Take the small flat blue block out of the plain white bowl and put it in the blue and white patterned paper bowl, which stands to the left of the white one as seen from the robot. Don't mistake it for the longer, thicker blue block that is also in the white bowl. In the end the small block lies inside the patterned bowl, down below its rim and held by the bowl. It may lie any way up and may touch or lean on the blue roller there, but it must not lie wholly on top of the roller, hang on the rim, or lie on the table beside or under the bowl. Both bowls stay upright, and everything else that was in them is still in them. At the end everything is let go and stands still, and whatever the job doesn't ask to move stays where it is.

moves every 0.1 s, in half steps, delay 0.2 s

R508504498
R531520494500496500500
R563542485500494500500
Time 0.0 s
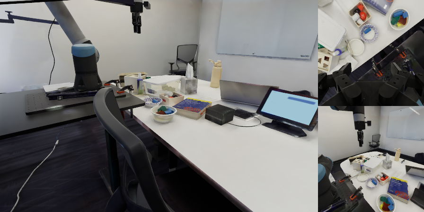C520 R467487540500600500490500401085

R594568472500490500500
R615590454499486502500
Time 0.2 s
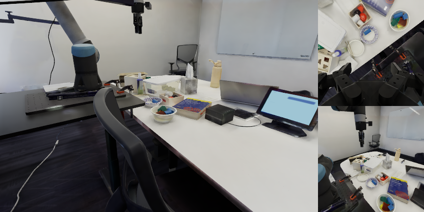C520 R471489540501600500491500400085

R628614439499482502500
R633634419501482503500
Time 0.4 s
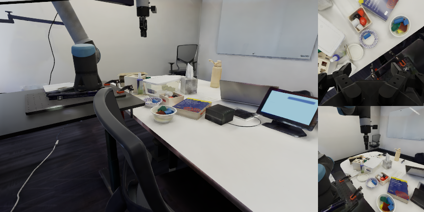C520 R480495537501600500494500400085

R629652400501480503500
R616666384501480503500
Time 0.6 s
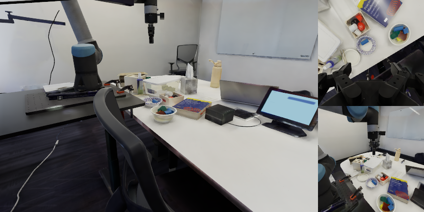C520 R492505531501600500500500400085

R596676373499478502500
R574680365499478502500
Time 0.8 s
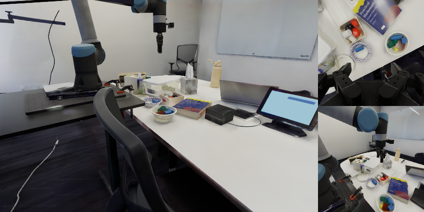C520 R505519522501600500507500400085

R550678363499478502500
R524670367501480503500
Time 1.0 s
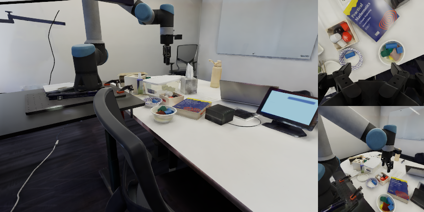C520 R514535510501600500514500401085

R503658376501480503500
R487642392501482503500
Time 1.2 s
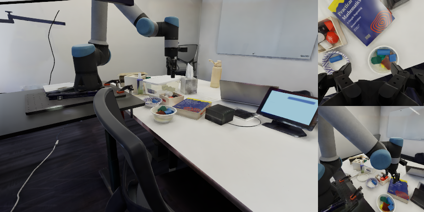C520 R519551497501600499521499402085

R477624409501484503500
R471602429502488501500
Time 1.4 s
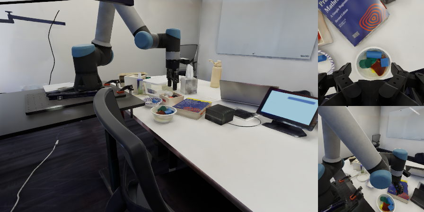C520 R519565486501600500527499404085

R474576449502490501500
R480546470502494501500
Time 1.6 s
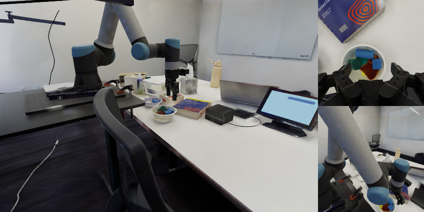C520 R517577476500600500532500405085

R488522489
R491508500
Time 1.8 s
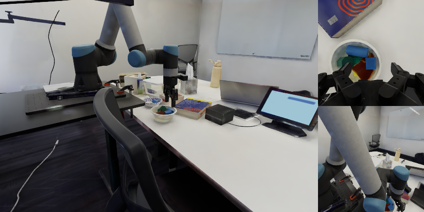C520 R516581473501600500534500406085

R494504503
R494504503
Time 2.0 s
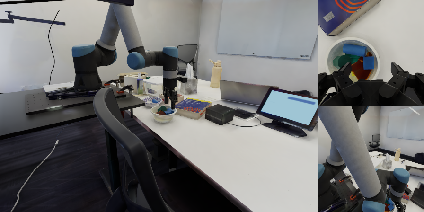C520 R516583472501600500535500406085

R495504502
R495504502
R495502502
R497502501
hold
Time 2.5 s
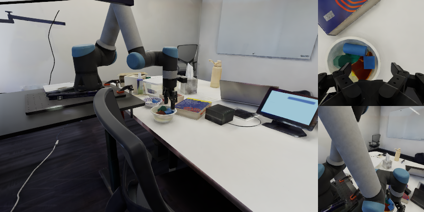C520 R515583472500600500535500406085

hold
hold
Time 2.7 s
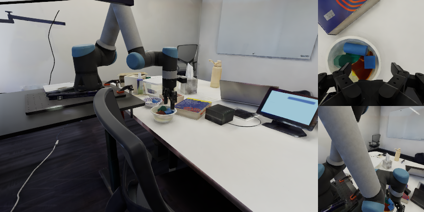C520 R515583472500600500535500406085

hold
R499504502500500500460
R498508503500498500460
R498512503500498500460
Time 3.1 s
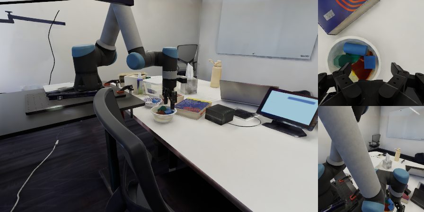C520 R515583472500600500535500406084

R498512503500498500468
R497510505500498500482
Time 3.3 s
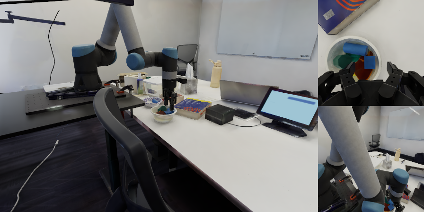C520 R515584473500600500535500406061

R497508505500498500493
R497508505
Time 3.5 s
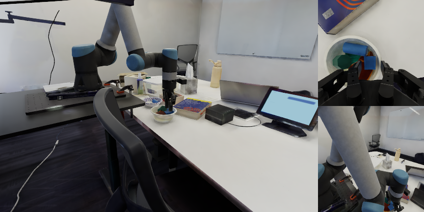C520 R514585473500600500535500407040

R498508503
R498508503
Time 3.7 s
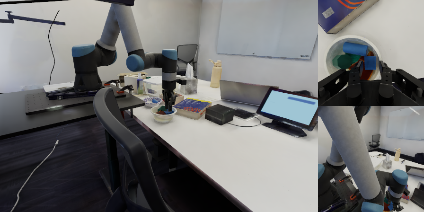C520 R514586473500600500536500407036

R501506503
R501506503
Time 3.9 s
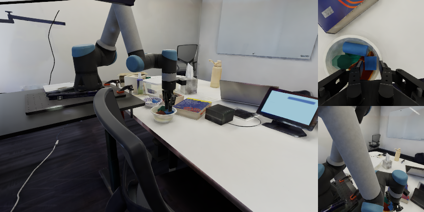C520 R514586473500600500536500407036

R501506503
R501508503
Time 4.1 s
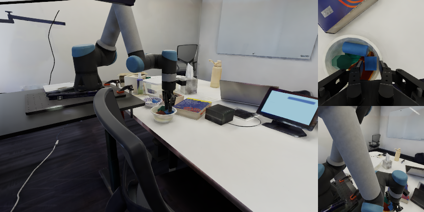C520 R514587473500600501536500407036

R501508503
R501506503
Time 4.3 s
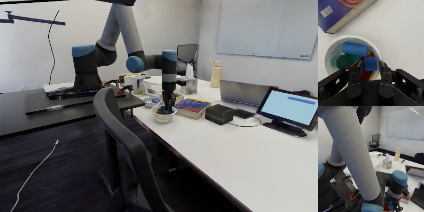C520 R514587473500600501536501407036

R501506503
R501506503
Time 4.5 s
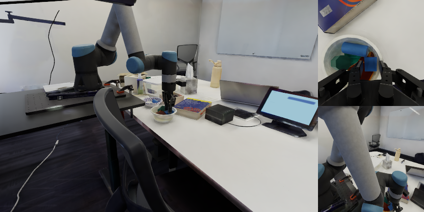C520 R514588473500600501536501407036

R501506503
R501506503
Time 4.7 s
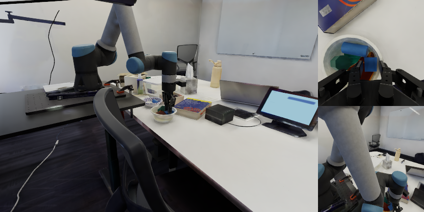C520 R514588473500600501536501407036

R501504503
hold
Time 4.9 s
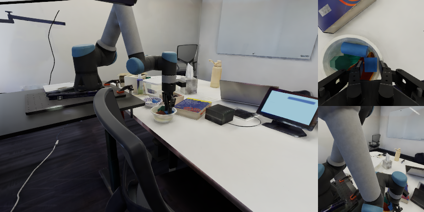C520 R514589473500600501536501407036

hold
hold
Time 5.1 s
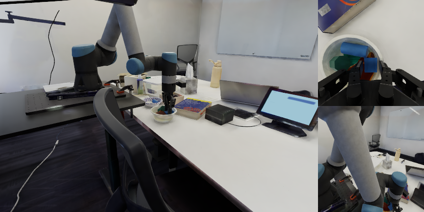C520 R514589473500600501536501407036

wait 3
R500500500500498500464
R500500500500500500464
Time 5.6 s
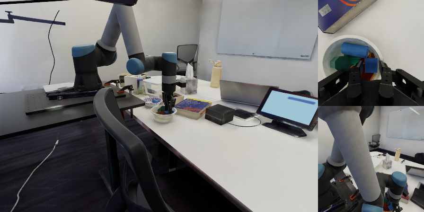C520 R514589473500600500536500407036

R500500500500500500466
R500500500500500500474
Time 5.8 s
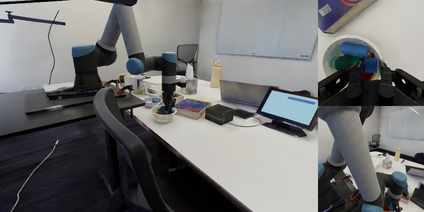C520 R514589473500600500537500407026

R500488500500498500474
R500476500500500500474
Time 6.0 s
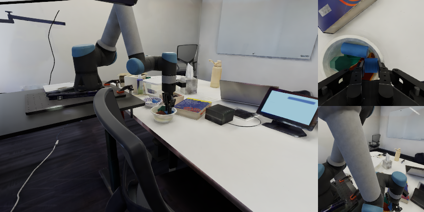C520 R514589473500600500536500407026

R500466500
R500464500
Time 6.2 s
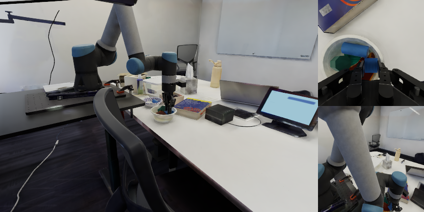C520 R514588473500600501537501407026

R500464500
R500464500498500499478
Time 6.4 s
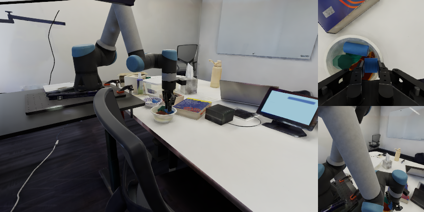C520 R514585473500600501536501407025

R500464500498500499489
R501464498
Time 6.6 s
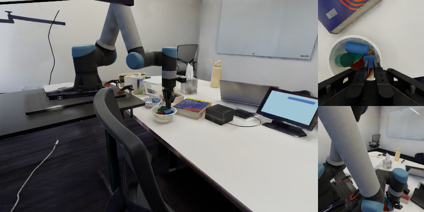C520 R514582473500600501536501407006

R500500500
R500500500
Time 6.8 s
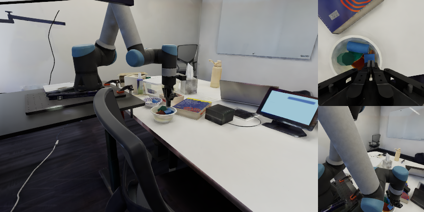C520 R514580473500600500537500407001

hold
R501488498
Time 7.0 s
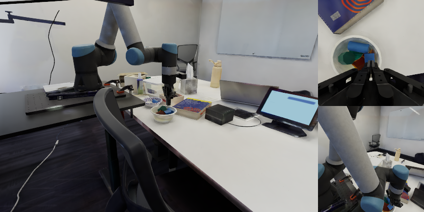C520 R514579474500600500537500407001

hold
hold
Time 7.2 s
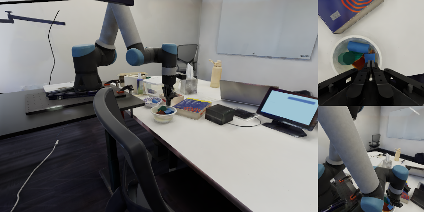C520 R514579474500600500537500407001

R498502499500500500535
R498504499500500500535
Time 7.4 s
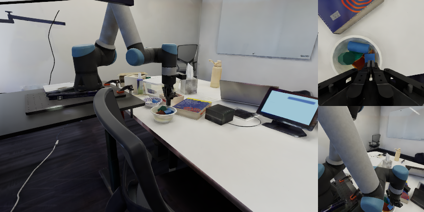C520 R514579474500600500537500407001

R499508502500498500534
R499508502500498500522
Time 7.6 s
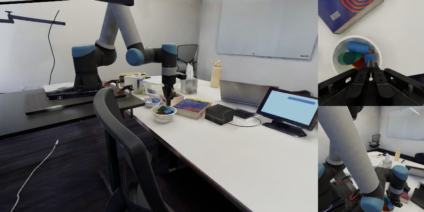C520 R514579474500600500537500407008

R497508501500498500510
R497506501
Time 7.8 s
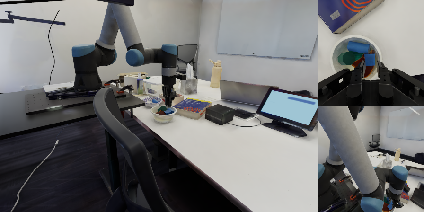C520 R514580474500600500537500407031

R497506501
R498508499
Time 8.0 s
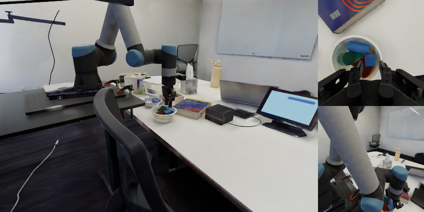C520 R514580474500600500538500407036

R498508499
R497508501
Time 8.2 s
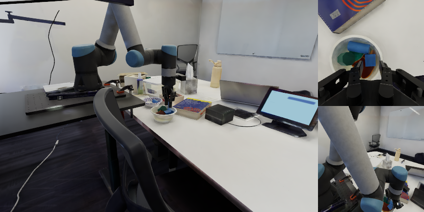C520 R514581474500600500538500407036

R497506501
R497506501
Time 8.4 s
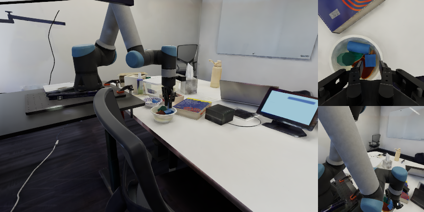C520 R514582474500600500538500407036

R497506501
R497506501501498503500
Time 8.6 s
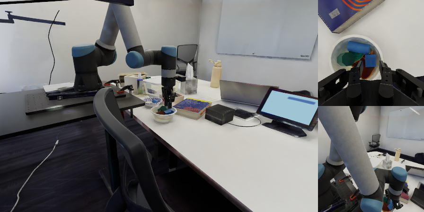C520 R514582474500600500538500407036

R497508501
R499506502
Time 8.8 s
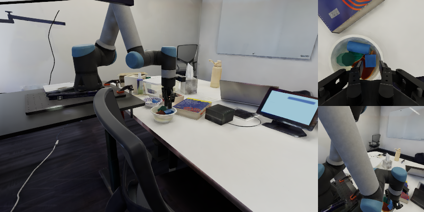C520 R513582474500600500538500407036

R500506500
hold
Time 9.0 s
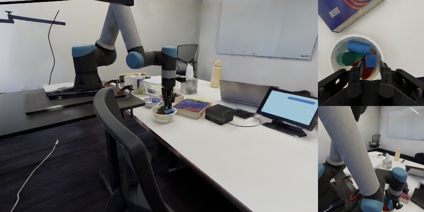C520 R513583474499600500539501408036

hold
hold
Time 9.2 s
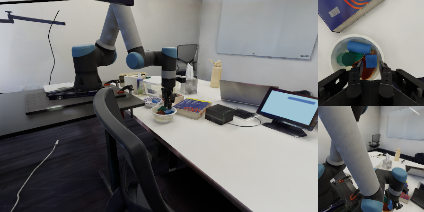C520 R513583474499600500539501408036

hold
R500504500
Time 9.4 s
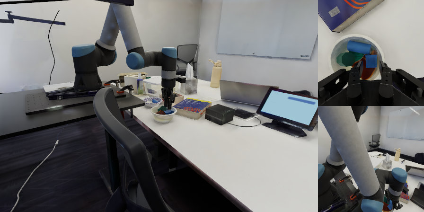C520 R513584474499600500539501408036

R500508500
R497512501498498499500
R497512501
R497512501
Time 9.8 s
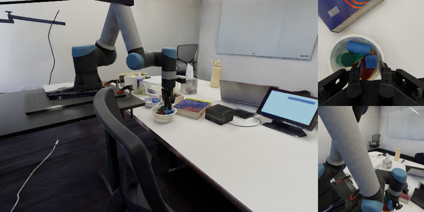C520 R513584474499600500539500408036

R499510502502498501500
R499508502
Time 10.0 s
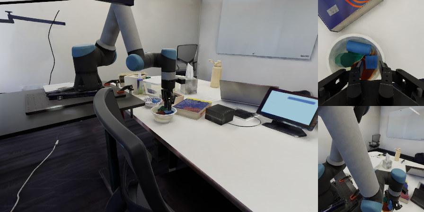C520 R513585474500600500539500408036

R499506502
R498506499
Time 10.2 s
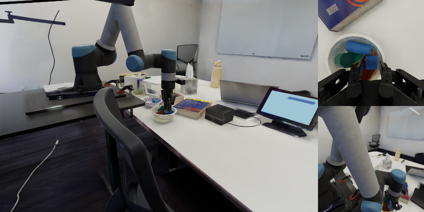C520 R513586475500600500540500408036

R498506499
R498508499
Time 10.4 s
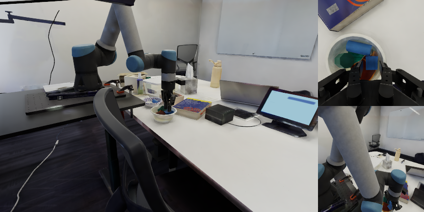C520 R513587475499600500540500408036

R500508500
R500506500
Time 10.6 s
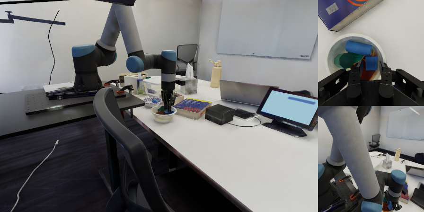C520 R513587475499600500540500408036

R500506500
R498506499
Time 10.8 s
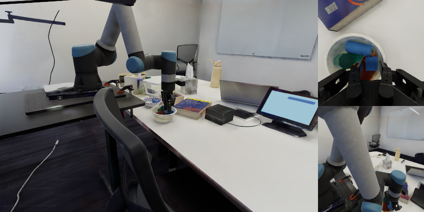C520 R513588475499600500540501408036

R498506499
R500506500
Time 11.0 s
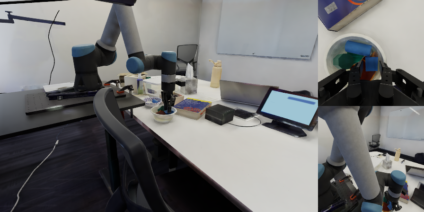C520 R513588475499600500540501408036

R499506502
R500506500
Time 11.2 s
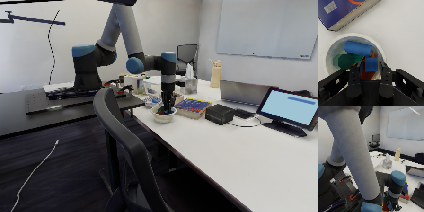C520 R513589475499600500540500408036

hold
hold
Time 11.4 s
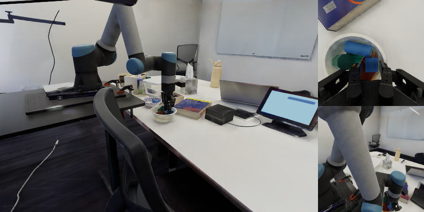C520 R513589475499600500540501408036

hold
hold
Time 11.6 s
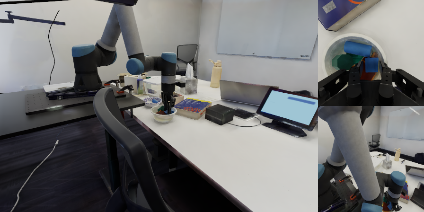C520 R513590475499600500540501408036

hold
R498500499500500500464
R498500499500500500464
R500500500500500500466
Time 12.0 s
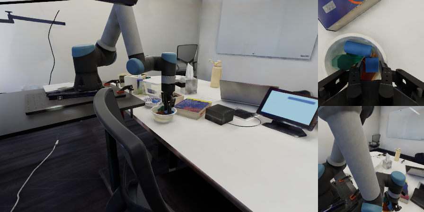C520 R513590475499600500540501408035

R500500500500500500473
R500488500500500500473
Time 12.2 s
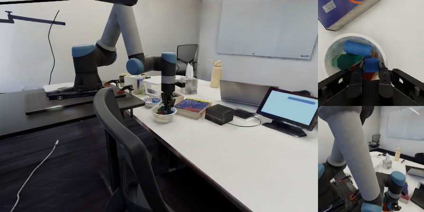C520 R513590475499600500540501408027

R499476502500500500473
R500466500
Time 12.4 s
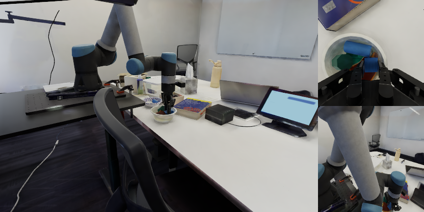C520 R513590475499600500540501408027

R500464500
R500472500
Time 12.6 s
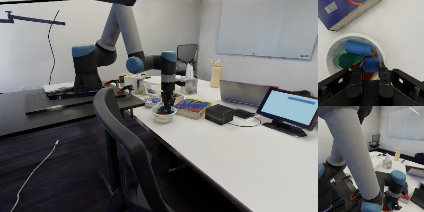C520 R513587475499600500540501408027

R500472500
R500472500
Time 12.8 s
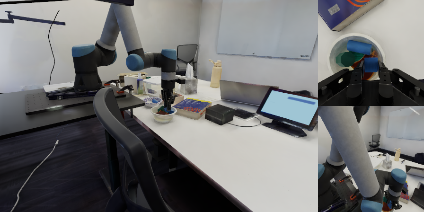C520 R513585475499600500540501408027

R500464500
R502464501
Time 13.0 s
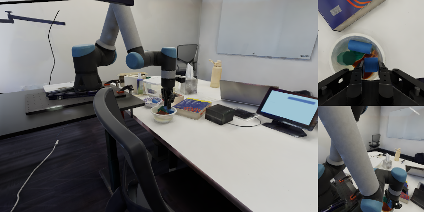C520 R513583475499600500540501408027

R503472499
R503484499
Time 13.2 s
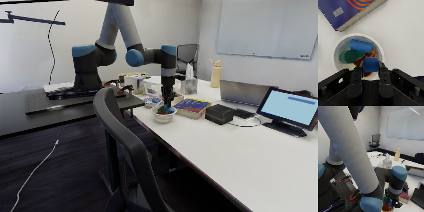C520 R513580475499600500540501408027

R503492499
R503494499
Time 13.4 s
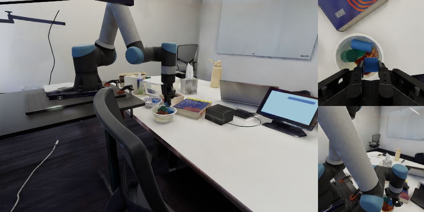C520 R513578475499600501540501408027

R503496499
R503496499
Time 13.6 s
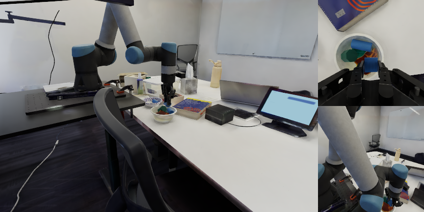C520 R513577475499600500540501408027

R503496499
hold
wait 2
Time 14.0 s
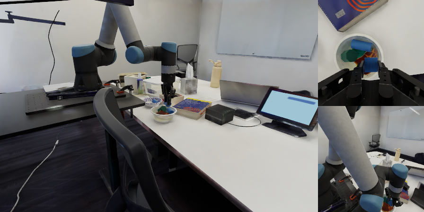C520 R513577475499600500540501408027

R499502518
R494508563
R484518626
R465526680
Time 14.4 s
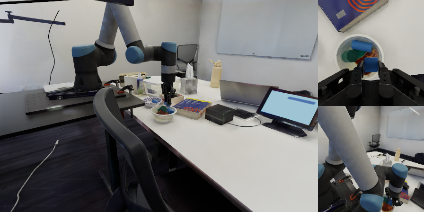C520 R513577477499600500540500408027

R442532710
R415534716
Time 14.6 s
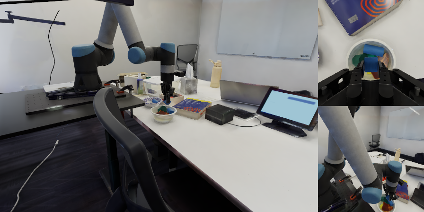C520 R512579489500600500540500408027

R395532703
R389528674
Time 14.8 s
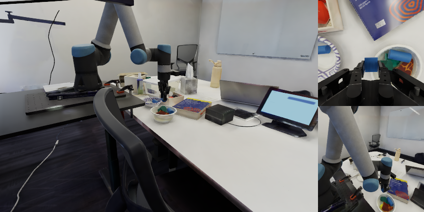C520 R506581508500600500540500408027

R402522631
R430516580
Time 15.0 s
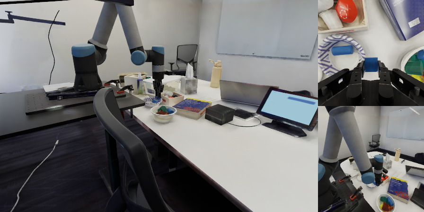C520 R497584527500600500540500408027

R465510533
R486506508
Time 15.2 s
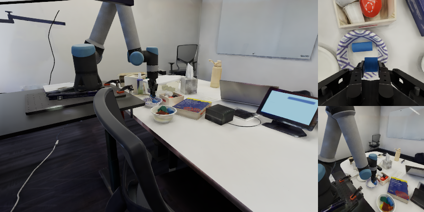C520 R489585538500600500540500408027

R494504499
R496504500
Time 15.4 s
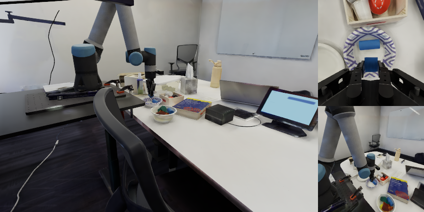C520 R486586541500600500540500408027

R496504500
hold
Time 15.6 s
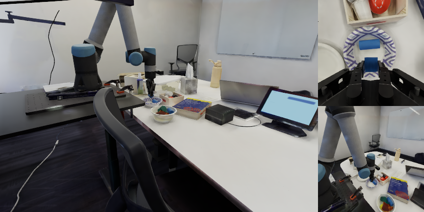C520 R486586541500600500540500408027

hold
hold
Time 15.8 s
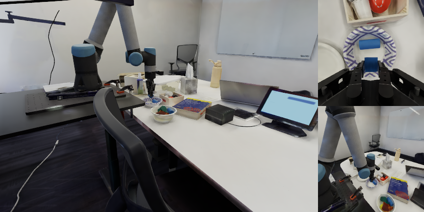C520 R486586541500600500540500408027

hold
R499518502
R500556504
R498592508
R496586507
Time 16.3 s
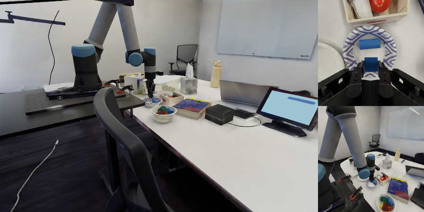C520 R486588541500600500540500408027

R497546505
R499512502
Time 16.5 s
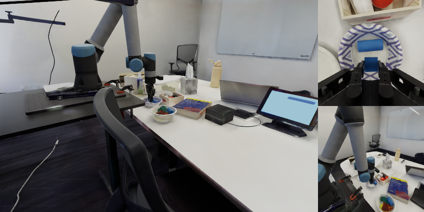C520 R485597541499600500540500408027

hold
hold
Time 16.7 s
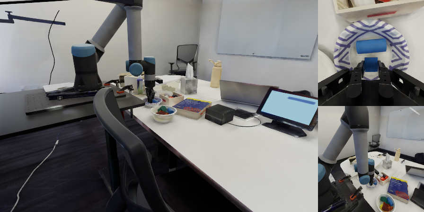C520 R485600542499600500540501408027

hold
R502498501498500499515
R502498501498500499515
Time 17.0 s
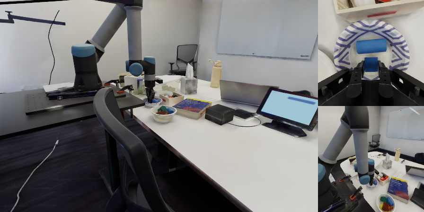C520 R485600542499600500540500408027

R502498501500500500515
R503498499501500498509
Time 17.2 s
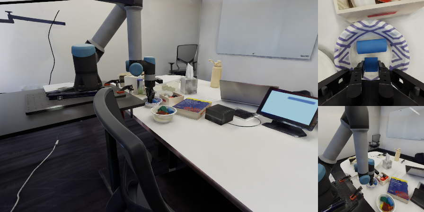C520 R485600542499600500540500408030

hold
hold
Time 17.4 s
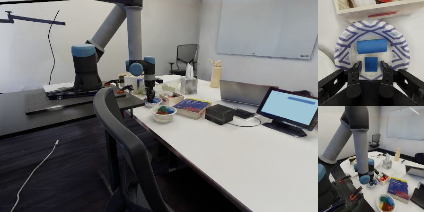C520 R485600542499600500540500408042

hold
hold
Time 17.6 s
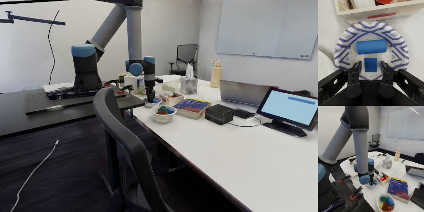C520 R485600542500600500540500408042

hold
R502484501
R506448501
R508404502
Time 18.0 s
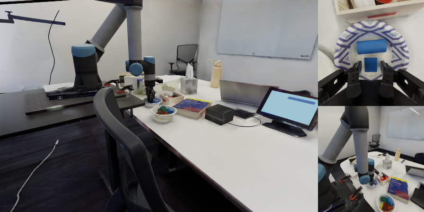C520 R485600542500600500540500408042

R504376500
R495380497
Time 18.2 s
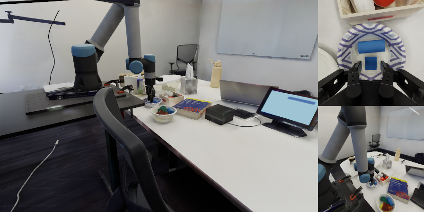C520 R486595542500600500540500408042

R490414497
R492460498
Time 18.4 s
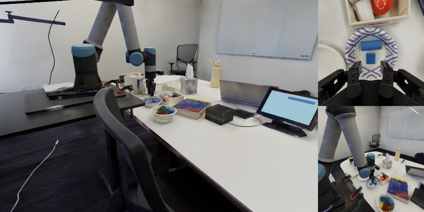C520 R486583542500600500540500408042

R498490499
R498502499
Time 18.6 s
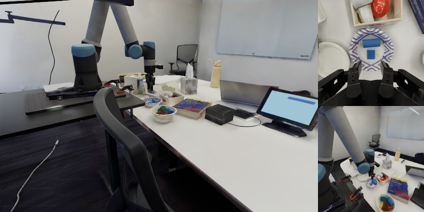C520 R485576542500600500540500408042

hold
hold
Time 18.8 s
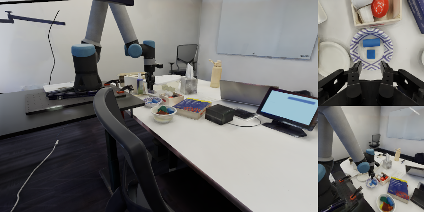C520 R485575542500600500540500408042

hold
hold
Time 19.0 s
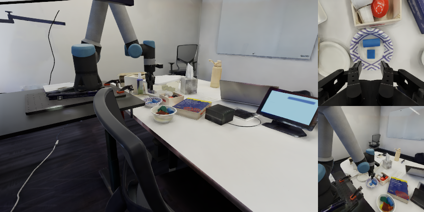C520 R485575542501600500540500408042

hold
hold
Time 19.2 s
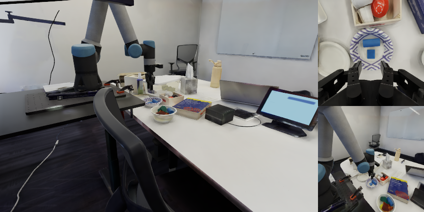C520 R485575542500600500540500408042

hold
hold
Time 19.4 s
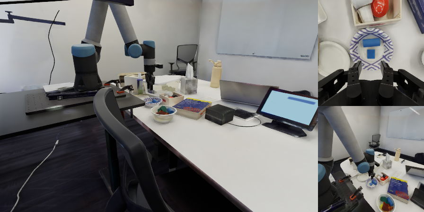C520 R485575542500600500540500408042

hold
hold
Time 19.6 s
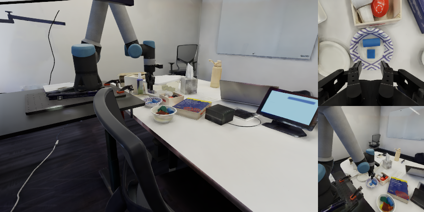C520 R485575542500600500540500408042

hold
hold
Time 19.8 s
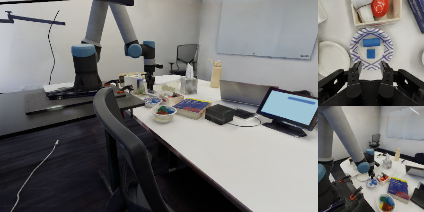C520 R485575542500600500540500408042

done
